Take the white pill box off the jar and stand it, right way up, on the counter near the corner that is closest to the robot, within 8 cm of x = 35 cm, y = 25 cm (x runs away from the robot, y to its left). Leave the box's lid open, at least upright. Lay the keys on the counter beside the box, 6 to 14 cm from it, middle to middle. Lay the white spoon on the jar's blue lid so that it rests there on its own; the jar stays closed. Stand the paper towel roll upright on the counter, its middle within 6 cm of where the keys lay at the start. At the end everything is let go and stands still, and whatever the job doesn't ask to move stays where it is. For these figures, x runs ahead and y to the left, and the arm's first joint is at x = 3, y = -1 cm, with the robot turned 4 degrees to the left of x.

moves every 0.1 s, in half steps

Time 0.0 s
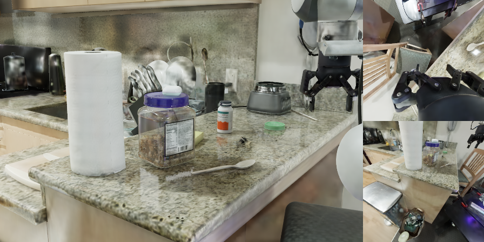C513 R597549483503600501400503504087e588456364

R453480502500498500483
R407460501500496500483
R366440501500496502485
R343424499499496502500
R341418499
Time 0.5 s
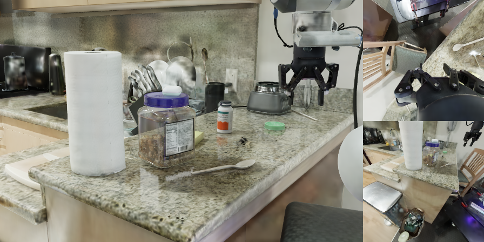C513 R578542483503600502400503500069e587456363

R347418498497498503500
R350422501
R350424503495498503500
R349428505495498503500
R346430510493498504500
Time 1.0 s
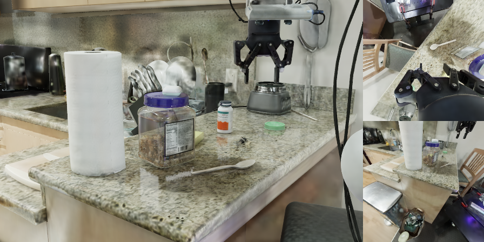C513 R549528482502600504400502496069e584456365

R342438511492498502500
R339444514492498502500
R335456515492498502500
R330466514492498502500
R328476515492500502500
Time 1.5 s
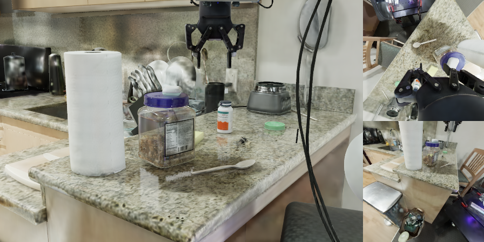C513 R519520482501600504400501493069e578457375

R328482515492500502500
R380486514492500502500
R432490515494502500500
R477490516495502497500
R498488515
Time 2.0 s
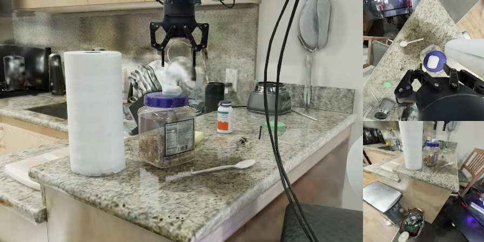C513 R501520483499600501400499491069e572459385

R502486510
R504488507
R501492506
R501496506
R499500504
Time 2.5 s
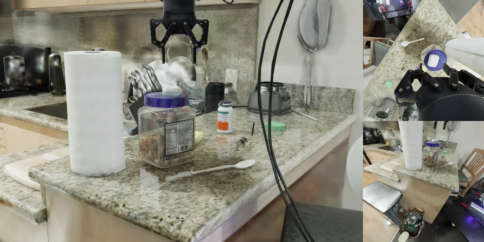C513 R501518484500600500400500492069e571459386

hold
hold
hold
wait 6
R496514501500508500500
R489528505500516502500
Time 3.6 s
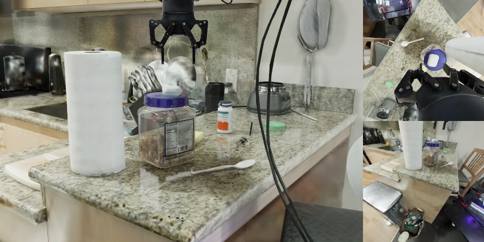C513 R501518484501600500400501494069e571460387

R483542506500522502500
R478554510500526502500
R476564512500522502500
R478568512502520501500
R486568510502512501500
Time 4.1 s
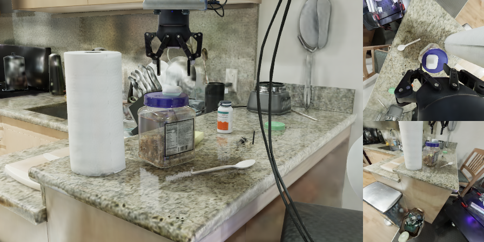C513 R498527485501600499400501508069e570461390

R491566504502506501500
R494558501
R496550501
R496534501
R496522501
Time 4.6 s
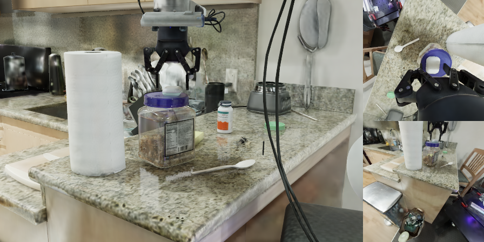C513 R497535485501600498400501510069e569461391

R496514501
R496512501
R496512501
R498510499
R500506498502500500460
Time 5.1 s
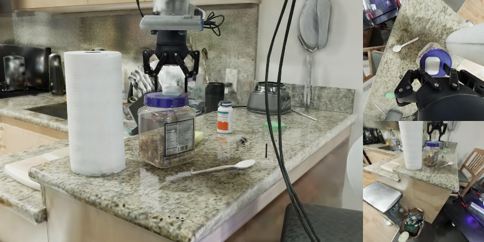C513 R497536486500600499400500510069e569461391

R504500499502500500460
R504498499502502500460
R506496499502502500460
R504496499500500500460
R504498499500500500460
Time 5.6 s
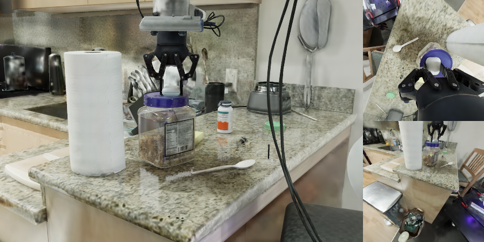C513 R497536486500600500401500510045e569461390

R502498500500500500460
R500500500500500500460
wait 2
R503466487
R507432471500502500490
R522440422498514500490
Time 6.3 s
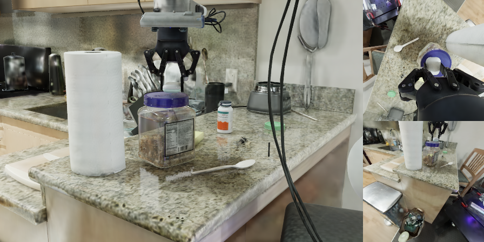C513 R497534485500600501401500511045e570460389

R535460378498524500490
R543506343496530501490
R550544324496532501490
R550584332496530501490
R547612346499526502490
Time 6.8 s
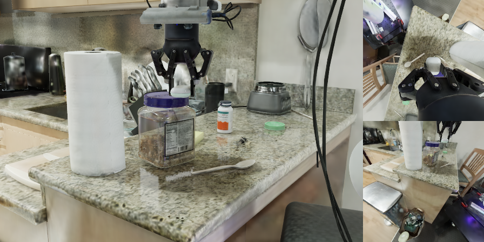C513 R503533462501600500403501526045e578456369

R545632361501524504490
R541642370501522504490
R537638385501520504490
R534632397501520504490
R522616426501516504490
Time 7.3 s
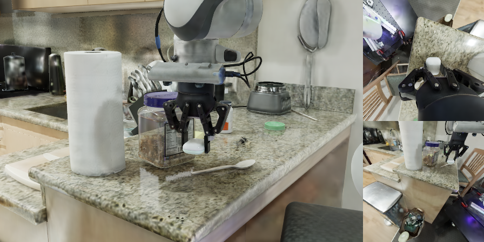C513 R511561438501600500408501538045e585457353

R512604451500510502490
R504590474500506502490
R495580489
R488564495
R485552498
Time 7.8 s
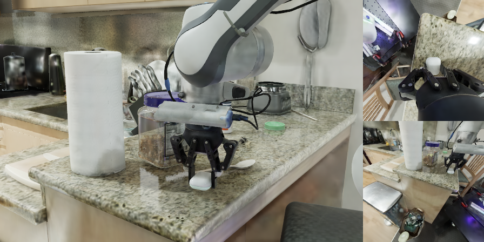C513 R514576434501600502409500540045e585457352

R483534498
R483520498
R485510500
R485506500
R488504501
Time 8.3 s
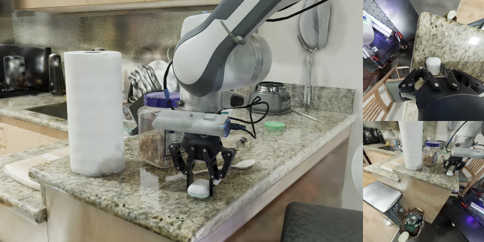C513 R513579433500600501409500541045e583457355

R490502502
R493504506498502500514
R495508505498502500513
R497512503500500500513
R498516500500500500508
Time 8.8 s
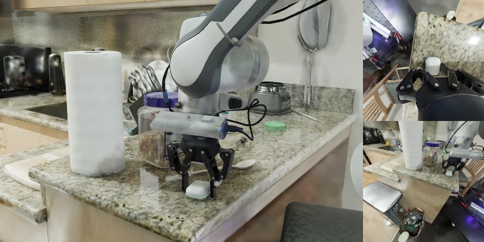C513 R512581433500600500409500542058e582457356

R500512500
R502512500
R504512499
R503512497
R503512497
R503512497
R503512497
R503512497
R503512497
R503512497
R503512497
R503512497
R503512497
R503502497490500502520
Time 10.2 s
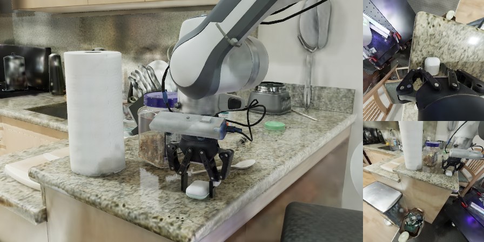C513 R512581434500600501409499542058e582457356

R503492497483500506520
R503486497468498512517
R506476499455496520508
R502472501446494524500
R501472504443494527500
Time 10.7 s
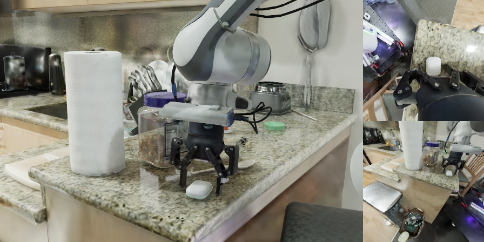C513 R512580433492598484410500544077e582456361

R497474503443492527500
R495476503443492527500
R495476503443492527500
R495474503441492529500
R495476505458494521500
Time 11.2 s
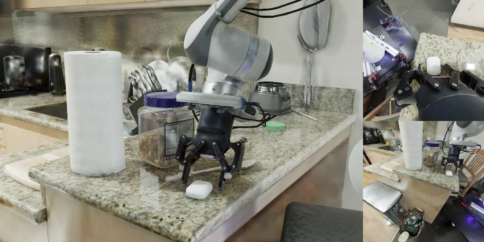C513 R513578432476583449410501544077e578457377

R496480507475494515500
R495480503487494507500
R495476495493492506500
R496474493495494505500
R498474492497494505500
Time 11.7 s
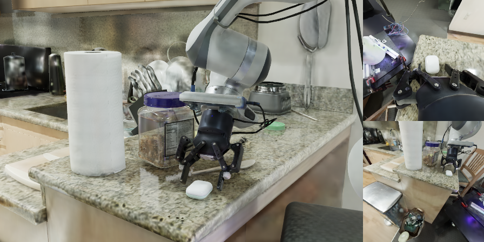C513 R512578434474577442410501543077e576458384

R499480496497496505500
R501486498
R503492497
R503496497
R501498496
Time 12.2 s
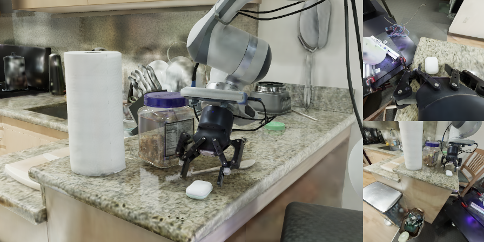C513 R512575434473576441409500541077e576458384

hold
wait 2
R503502497
R503502497
R503502497
hold
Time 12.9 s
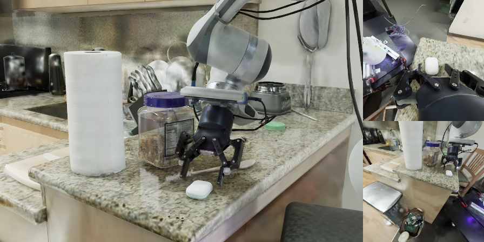C513 R512575433473576441409500541077e576458383

hold
hold
hold
hold
hold
R499502502502500500460
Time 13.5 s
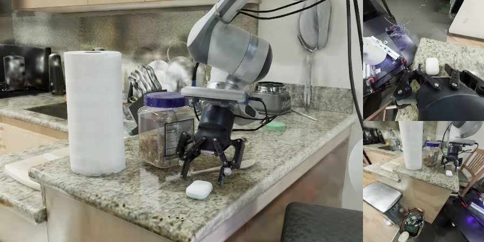C513 R512575433473576441409500541076e576458383

R499502504502500500460
R499502504502500500460
R499502502502500500468
R499502502502500500477
R499502502502500500487
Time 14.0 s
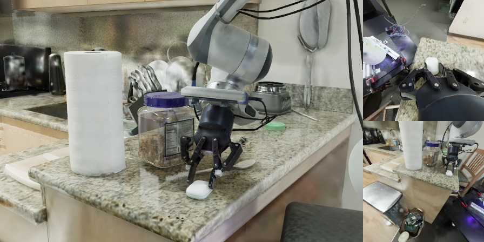C513 R512575433473576441409500541043e576458383

R500502502500500498490
R500502500500500498490
R500502500500500498490
R500492498520500489490
R499482496540500479490
R499474490559498471490
R501466481570498466490
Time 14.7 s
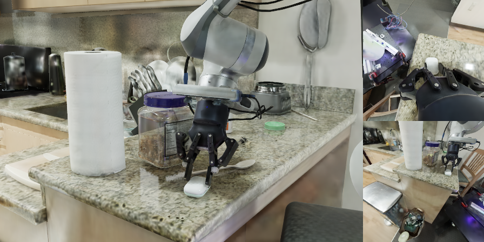C513 R511574434480588456409500542042e579457374

R504462474572498465490
R508464475574500467490
R513468478572500467490
R513472480572500467490
R512480482572500467490
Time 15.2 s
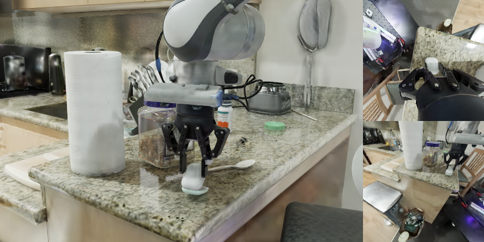C513 R509568430501600499409501541042e586458350

R509484485572500467490
R509490487572500467490
R508492492572500467490
R507492496572500467490
R506492499572500467490
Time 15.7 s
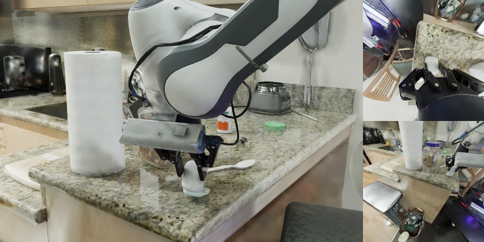C513 R508567425520588542409501542042e585464333

R502494500572500467490
R501494498572500465490
R501494498571502463490
R499492496571502463490
R492492500551502473490
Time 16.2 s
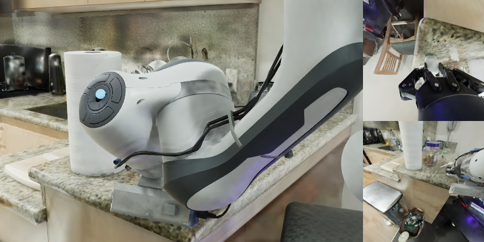C513 R509569422533560573409500541042e577471321

R489492505531502484490
R490492509514502490490
R490494509507502494490
R489494505503502495490
R488494503
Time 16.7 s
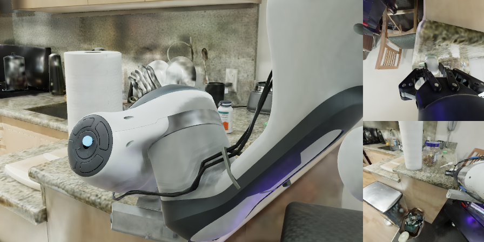C513 R509570423536548580409499542042e572476316

R488492501
R488492501
R488492501
R488492501
R492494500
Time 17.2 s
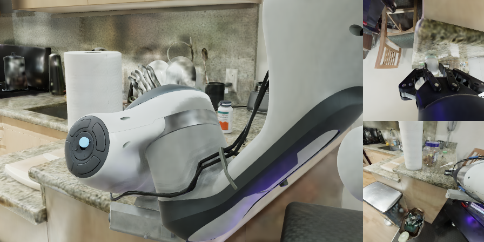C513 R508569423537547581409500542042e571476316

R493496498
R497500497
R499504496
R501504498
R502504500
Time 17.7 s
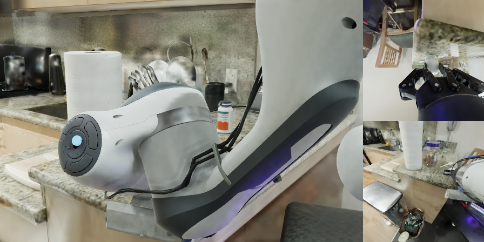C513 R507569423538547580409501542042e570475317

hold
hold
hold
hold
R502498500500500500517
R502498500500500500517
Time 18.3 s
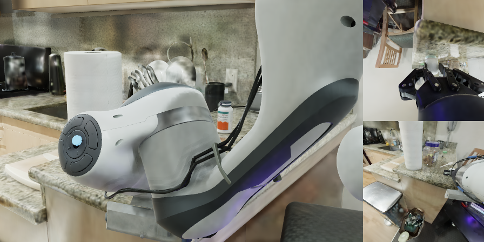C513 R507569423538547580409501542046e570474318

R502498500500500500517
R502496500500500500509
R500458498493500504500
R499422496483498506500
R511398518472496511500
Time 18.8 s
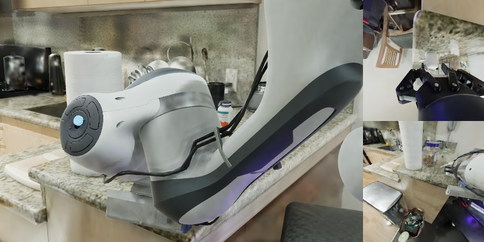C513 R508563424537550578410500543060e574473319

R524396537462492514500
R550422576454492516500
R573450607453492516500
R580474628451490519500
R580486635452488521500
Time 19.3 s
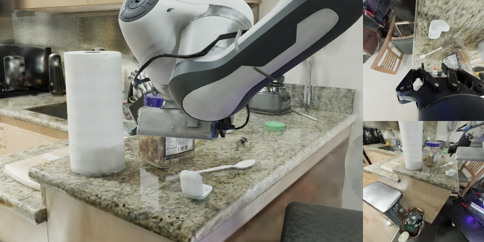C513 R517549440533569565409504542060e585468325

R576492636452486523500
R568496639453486524500
R560498646453486524500
R549498653453488526500
R534502665453488526500
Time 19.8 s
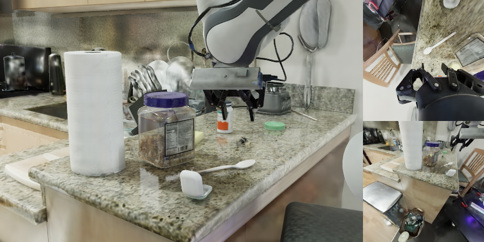C513 R538548468521589540407505537060e585460344

R524508675453488526500
R515516682453488524500
R512524685453488524500
R510532685456488522500
R509538688458488523500
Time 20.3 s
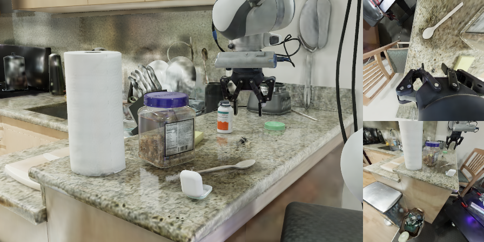C513 R548553498508599513406504533059e580458379

R508546684470490518500
R507550680477490516500
R494562640486492512500
R484570601494492510500
R474542560498494509500
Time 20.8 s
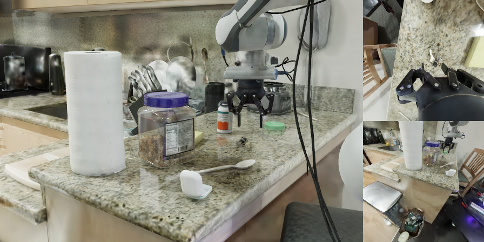C513 R554567521504600499405504531059e576468409

R470508535502494510500
R470478526506494509500
R472464521509494510500
R473464517508494508500
R474468513506494509500
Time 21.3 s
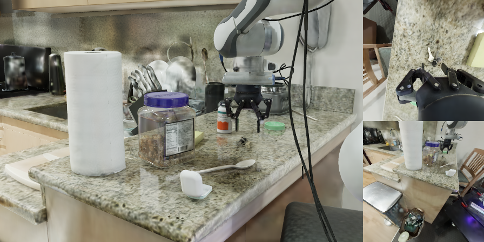C513 R553571525503600498405503530059e576471413

R478474510506496507500
R484482504503498505500
R494490500
hold
R504502499
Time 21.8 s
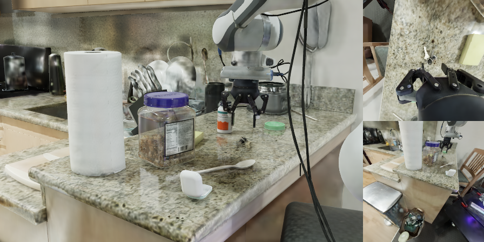C513 R550568526500600500404500529059e576470413

R504504499
R503504497
R501504498
R500504498
R500504498
R500504498
hold
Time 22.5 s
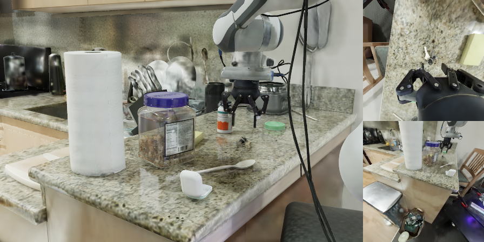C513 R550568526500600500404500529059e576470413

hold
hold
hold
hold
R503516503500496500486
R504534507500492500486
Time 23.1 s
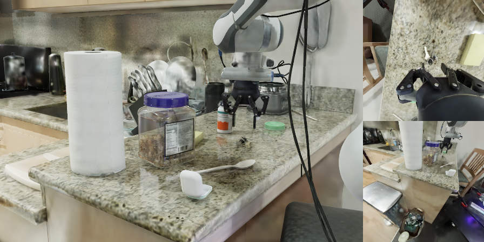C513 R551569526500600500404500528052e575470413

R504546507500492500488
R504556507
R504550507
R501542506
R501526506
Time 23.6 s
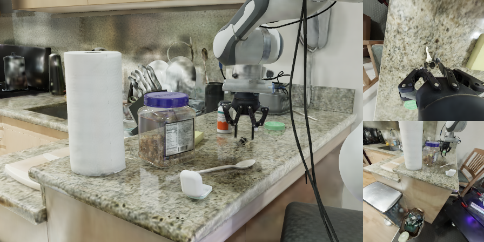C513 R551577526500600500403500526045e575472415

R501514506
R501506506
R501504506
R501504506
R501504504
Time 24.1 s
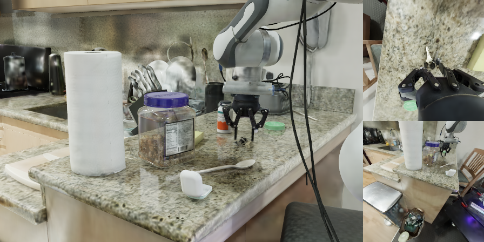C513 R551578526500600500403500526045e575472415

R501502506500500500460
R501500506500500500460
R501498504500500500460
R499498504500500500467
R499500502500500500476
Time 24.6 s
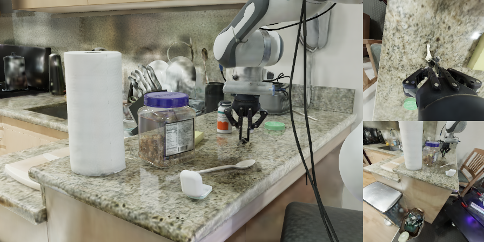C513 R551578527500600500403500526018e575472415

R498502500500500500482
R498502500500500500482
R498502500500500500482
hold
R498462500
R498424500
R494388485
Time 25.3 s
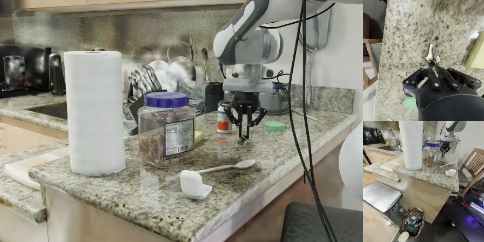C513 R551574528500600501403499526018e575472414

R492366467
R475378411
R460400366
R447430324
R442452296
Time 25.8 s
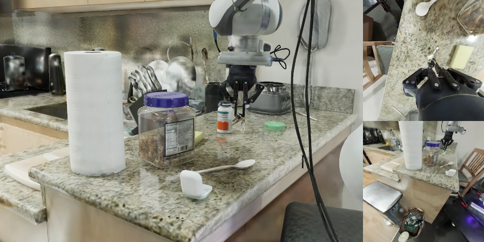C513 R544556516499600501403499523018e576464401

R445464283498504499490
R450472279498506499490
R453478283500506498490
R454484287502506500490
R443492294502508500490
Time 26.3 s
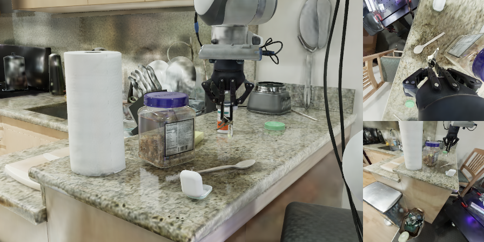C513 R532552485500600499403500522018e579457378

R433496302502508500490
R413504322502508500490
R396510341502506500490
R377518372502506500490
R361524401502508501490
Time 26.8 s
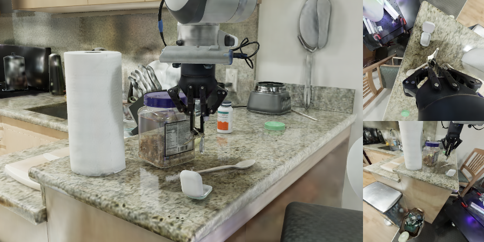C513 R509552452501600500402501522018e580456362

R349532435502508501490
R339538458500508500490
R345548482498508500490
R355556500498506499490
R419566514498506499490
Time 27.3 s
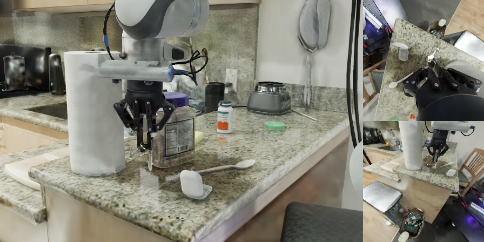C513 R482559444499600501403499523018e573457371

R472572521497506497490
R525560525499506496490
R554544527501506498490
R570536525503504497490
R579540519
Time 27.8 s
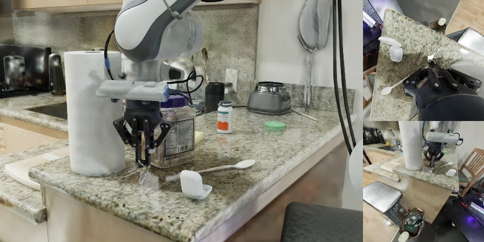C513 R483569449499600498403500525018e569458379

R573542510
R563538505
R552532501
R545528499
R536518497
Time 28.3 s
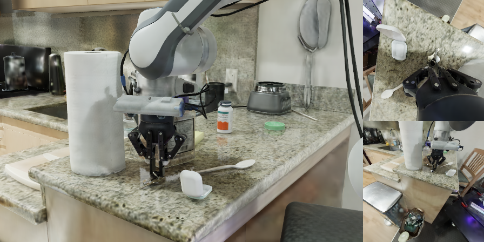C513 R489576451499600498403500525017e570458380

R532512496
R529508493
R529506493
R529506493
R529506493
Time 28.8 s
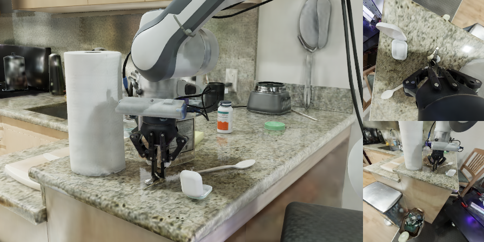C513 R490577451499600498403499526017e570458380

R525504494
R517500496
R510500498
hold
hold
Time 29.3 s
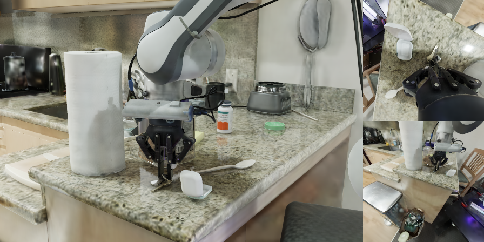C513 R494578450500600500403500525017e571458377

R494500501
R494500501
R494500501
R494500501
R494500501
R494500501
R494500501
R495500503
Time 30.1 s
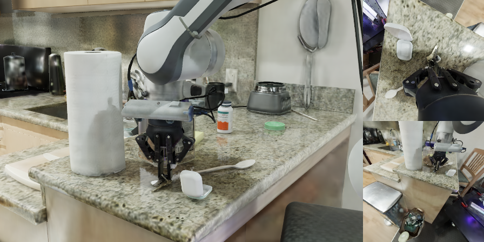C513 R494578450500600500403500525017e571458377

R497500503500502500521
R497500503500502500521
R497498503500502500521
R496496501500502500513
R496458501
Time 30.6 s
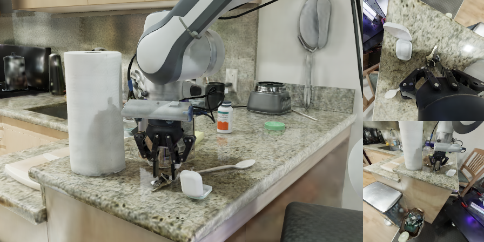C513 R493577450500600500403500525038e572458376

R498422500
R522394498500516500500
R548376494500530498500
R580388490498550500500
R602408488496566501500
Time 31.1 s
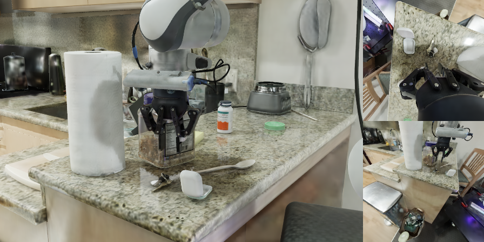C513 R497563453500600502407500536038e575457371

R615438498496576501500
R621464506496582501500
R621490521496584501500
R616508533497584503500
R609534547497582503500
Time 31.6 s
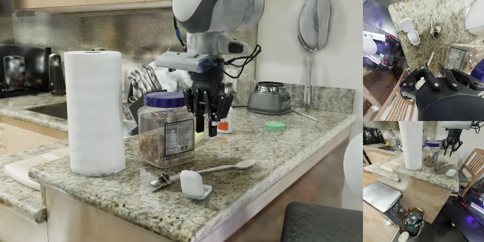C513 R517555460501600502435499576038e580456362

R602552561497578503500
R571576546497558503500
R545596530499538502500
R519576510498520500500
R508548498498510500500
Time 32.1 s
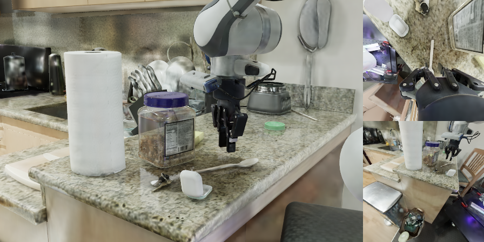C513 R530568469500600500465500594038e579456369

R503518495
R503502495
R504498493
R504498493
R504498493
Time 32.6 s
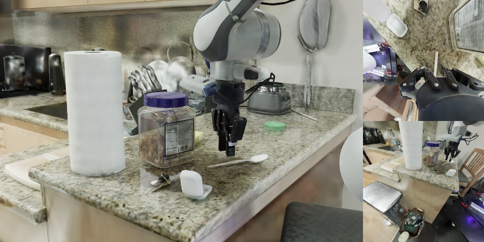C513 R530569469500600499466501594038e578456370

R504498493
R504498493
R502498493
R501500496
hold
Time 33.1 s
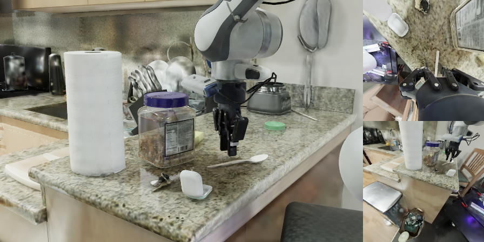C513 R531569468500600500467500594038e578456369

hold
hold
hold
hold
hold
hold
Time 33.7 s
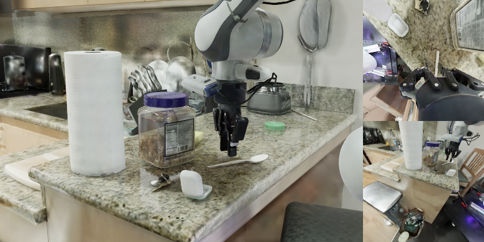C513 R531569468500600500467500594038e578456369

hold
R518504522
R540508543
R557516562
R566524572
R548540560
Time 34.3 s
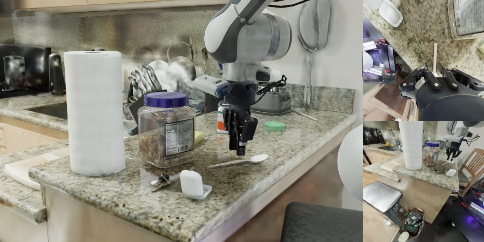C513 R538571474498600501469499595038e578456372

R530552544
R511552528499494496500
R505546519499494494500
R505530513500494494500
R505516511501496496500
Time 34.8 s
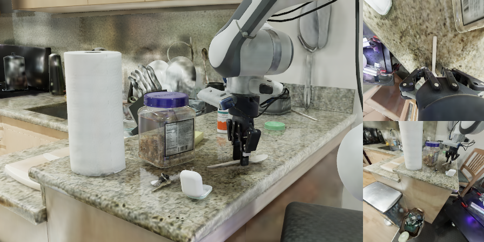C513 R540578478498600500469500595038e578457379

R504506509
R504502509
R506502507
R506502507
R506502507499498496462
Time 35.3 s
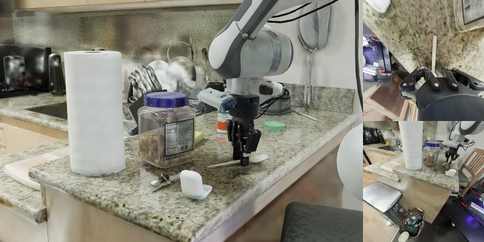C513 R541579478499600500468499595036e578457379

R503502505500498498462
R501502506500500498464
R497500505500500498475
R497500503500500500484
R496500501500500500490
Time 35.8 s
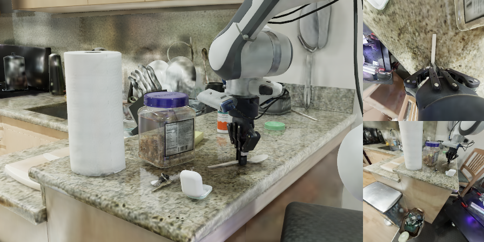C513 R541579479500600500467500594009e578457380

R498500500498500500490
R500500500498500500490
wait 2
R501498496
R501498496
R499456496
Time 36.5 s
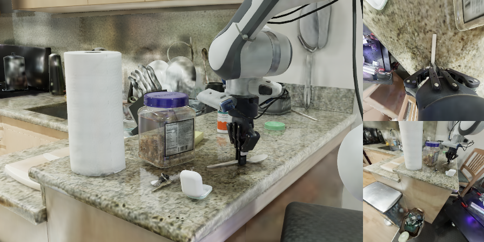C513 R541579479500600500467500594009e578457380

R495414497500498500490
R477366500500486500490
R463334499502476501490
R448318497502466501490
R439316497501460504490
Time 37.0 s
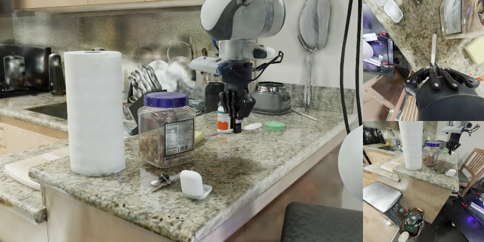C513 R536555480502600500458500591009e579457374

R425328498499454504490
R410340502497450505490
R378376508497444505490
R351408515497440503490
R328448521495436503490
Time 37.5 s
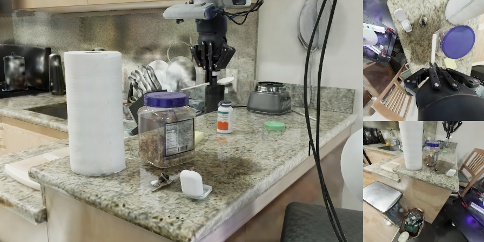C513 R518528480501600502432499573009e577457375

R317474528494436501490
R347502531496444499490
R376518532496454499490
R424534526498470499490
R461542518498482500490
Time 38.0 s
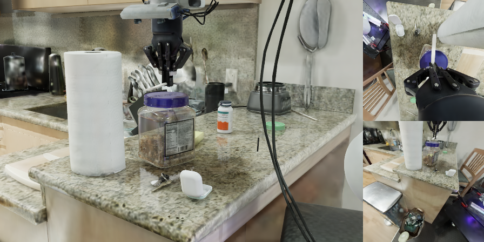C513 R494530483500600500415500553009e570461389

R483538513500488500490
R490528509502492501490
R491514506505492503490
R492504502505492503490
R494500500505492503490
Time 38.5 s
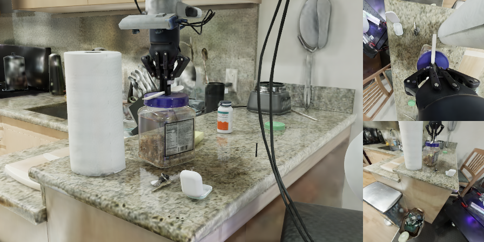C513 R493536484501600498414502551009e568462393

R494500500505494503490
R494500500505494503490
R494500500505494503490
R498500499504494501490
hold
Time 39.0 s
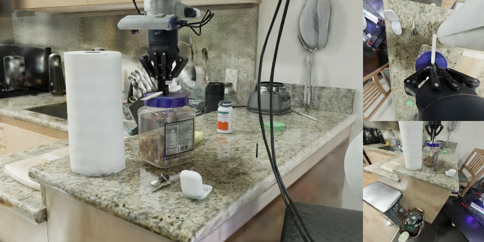C513 R491536485500600499413500549009e568462393

R505500497
R507498496
R506498499
R504498499
hold
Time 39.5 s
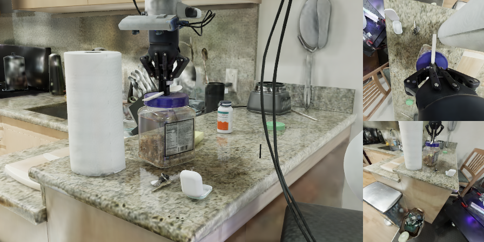C513 R492536484501600500412500548009e569461392

hold
hold
hold
R498498500500502500518
R498498500500502500518
R498498500500502500518
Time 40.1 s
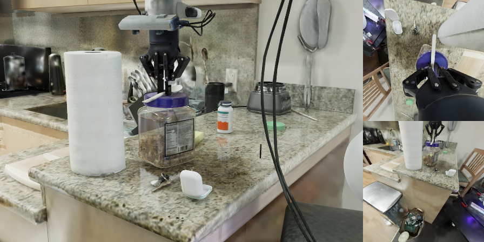C513 R492536484500600500412500548018e569461392

R498496500500502500510
R498464500
R496432499
R474396488498504500522
R454374474498508499522
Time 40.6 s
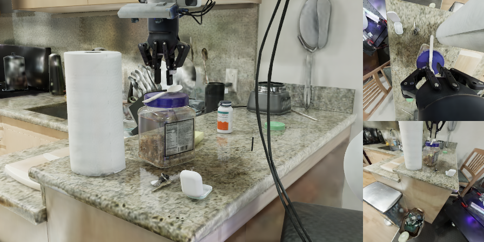C513 R491527484500600502412499548035e568461391

R429364462496512499519
R413362458496514499510
R389384454496516499521
R373408454494518500520
R360446453494520500518
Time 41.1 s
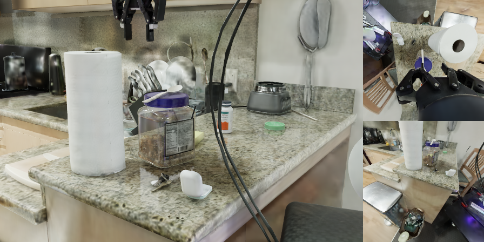C513 R476502473500600504416498555065e562464394

R356474452492520500508
R387516469492516500500
R421546483492512500500
R458544498491510498500
R479526505494506500500
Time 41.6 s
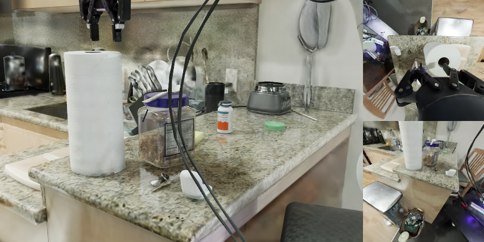C513 R460505467500600501420500560070e552470400

R484508504
R486500502
R487500499
R487502499
R489504499
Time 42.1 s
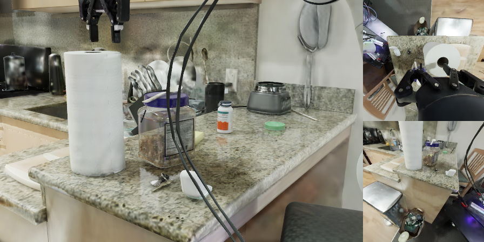C513 R459505468500600501421499561070e551471401

R491504498
R495504497
hold
R503498497
R504496499
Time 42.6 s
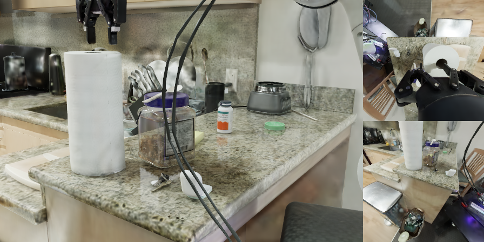C513 R458506467500600500421500562070e550473402

R504496499
hold
hold
hold
hold
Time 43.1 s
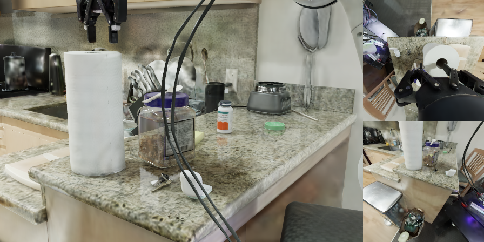C513 R458505467500600500421500562070e550473402

R504522501
R508540500
R506552500
R506556499
R509552496
R513548495
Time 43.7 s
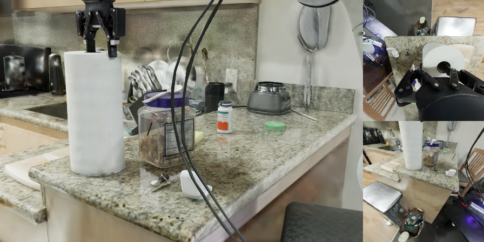C513 R457514468501600499421502562070e551472402

R515532492
R515518492
R515508492
R513502493
R511502493
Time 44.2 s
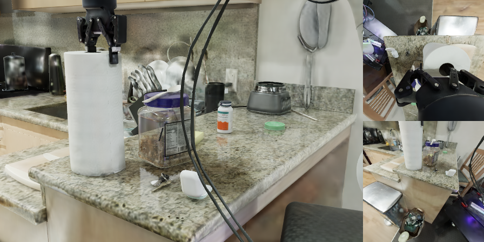C513 R458517468501600499422501562070e552471401

R509502496
R511506495500500502460
R511510493500498500460
R506514492500498498460
R503514495500498498460
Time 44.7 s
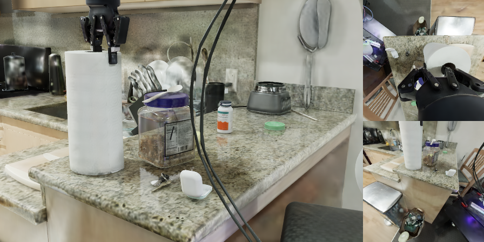C513 R459516468499600500422499563048e555468398

R500512498500498498460
R499512502500498498460
R499512502498498499460
R499512504498500499460
R499512504
R499512502
R499512502
R499512502
R499512502
R499512504
R499512504
R499482504
R499452502
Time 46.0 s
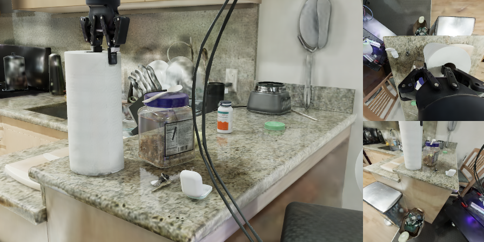C513 R460516467499600501422499562046e556468397

R511438479
R520426458500504498490
R536430414500506500490
R552438379500510500490
R568434355502512500490
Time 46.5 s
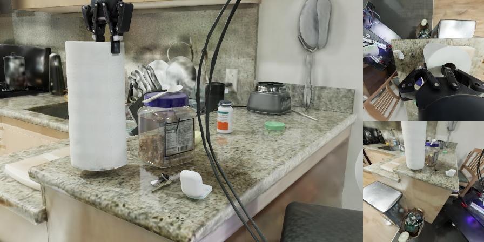C513 R463509457500600498422501563046e559464391

R583428347504516499490
R600418359504516499490
R614414372504518499490
R633416408504518499490
R648418440504518501490
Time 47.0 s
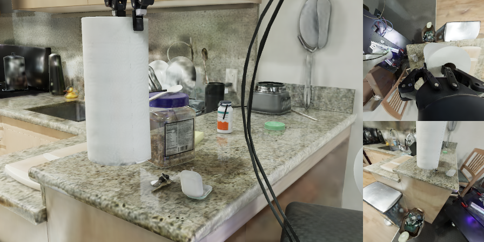C513 R480496434501600499426501568046e574457369

R660436480502518501490
R666454505500514502490
R667472524500512502490
R663482533500512502490
R653496542500512502490
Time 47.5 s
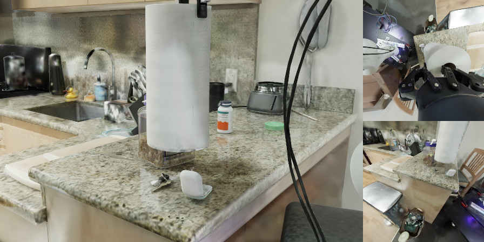C513 R511492438501600500433501575046e585457354

R646504547500510502490
R632522563502510500490
R620534581504510499490
R601544604506510499490
R588548618506508499490
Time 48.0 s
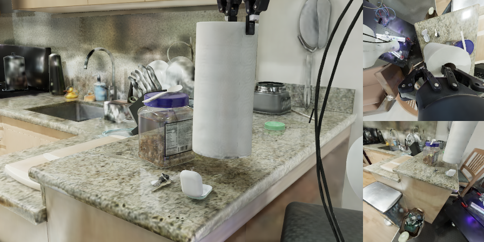C513 R535501452499600498439501579046e589458351

R571540635505508497490
R556532649503508497490
R545512662503510497490
R538492672503510495490
R534474675503508495490
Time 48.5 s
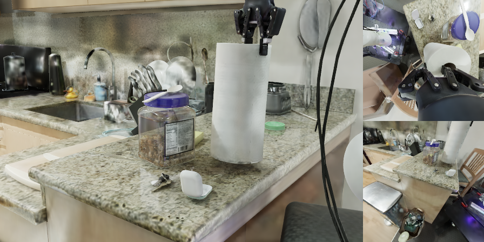C513 R546511475498600499445500583046e586456363

R530464676503506495490
R527462662503504495490
R525462648503502495490
R520464629502500493490
R518464611500498494490
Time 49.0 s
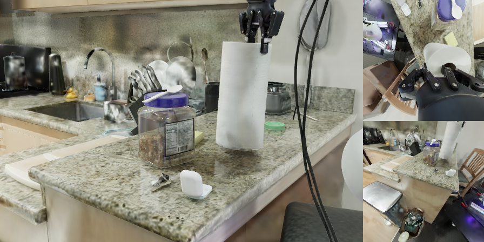C513 R552511498497600500447499585046e581457382

R515464593500498494490
R515464583500498494490
R511474567500498494490
R508482558500498494490
R504494540
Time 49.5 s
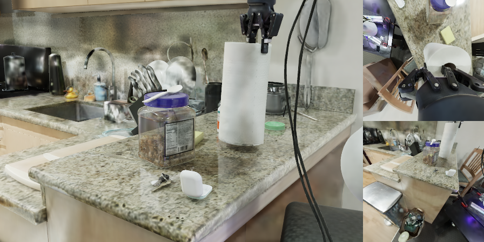C513 R555512511498600500447499585046e579461394

R501500529
R499502521
R499500519
R501498518
R500496516
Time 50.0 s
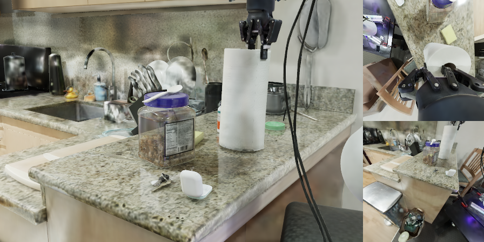C513 R555515512498600498446501584046e579462396

R500500515
R500504515
R500504515
R500504516
R500504516
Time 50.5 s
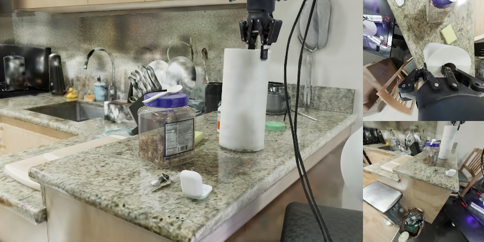C513 R555516512498600499446500584046e579461396

R500504516
R500504516
R500504516
R500504516
R500504516
R500504516
R500504516
R500504516
R500504516
R500504516
R500502516503500495522
R500502516503500495522
R500502516503500495522
R499498513501500496516
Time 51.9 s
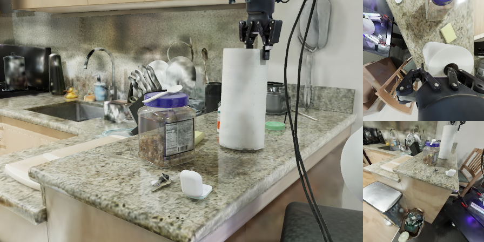C513 R555517513499600500446500584061e579462396

R498464507500500498507
R499430502
R500402492
R504392483
R508398457
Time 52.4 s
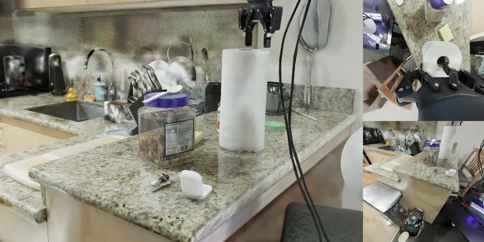C513 R555507513500600501446499584068e578462397

R512408433
R511436439
R509456452
R506472466
R504486474
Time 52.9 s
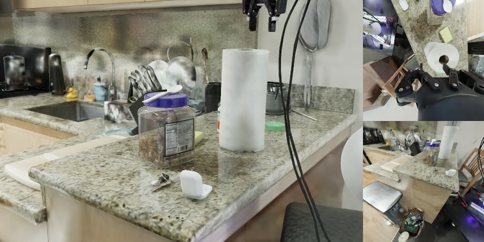C513 R556498508500600502446498584068e579461394

R502490477
R502490477
R501488481
R501488487
R500490492
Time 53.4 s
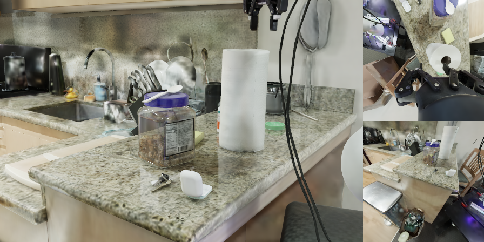C513 R556498505500600500446500584068e579460393

R500494498
hold
R499502502
R497502503
R497502503
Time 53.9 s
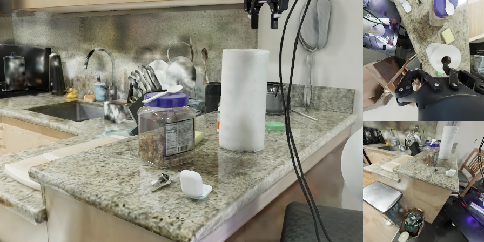C513 R557497505500600500446500584068e579460393

R499502504
R499502504
R499502504
R499502504
R499502504
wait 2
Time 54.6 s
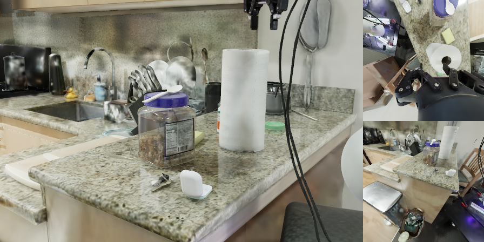C513 R556497505500600499446501584068e579460393

hold
hold
hold
hold
hold
hold
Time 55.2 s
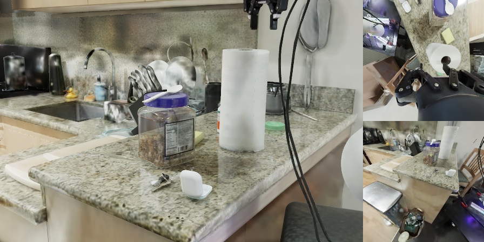C513 R556497505500600500446500584068e579460393

hold
hold
hold
hold
hold
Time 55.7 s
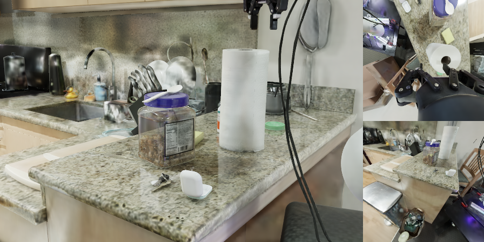C513 R556497505500600500446500584068e579460393

hold
hold
hold
hold
hold
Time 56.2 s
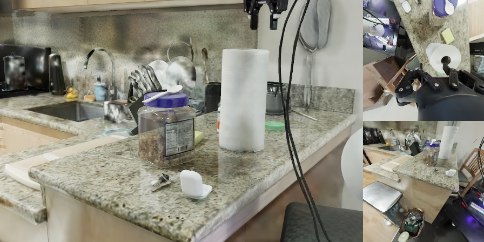C513 R556497505500600500446500584068e579460393

done
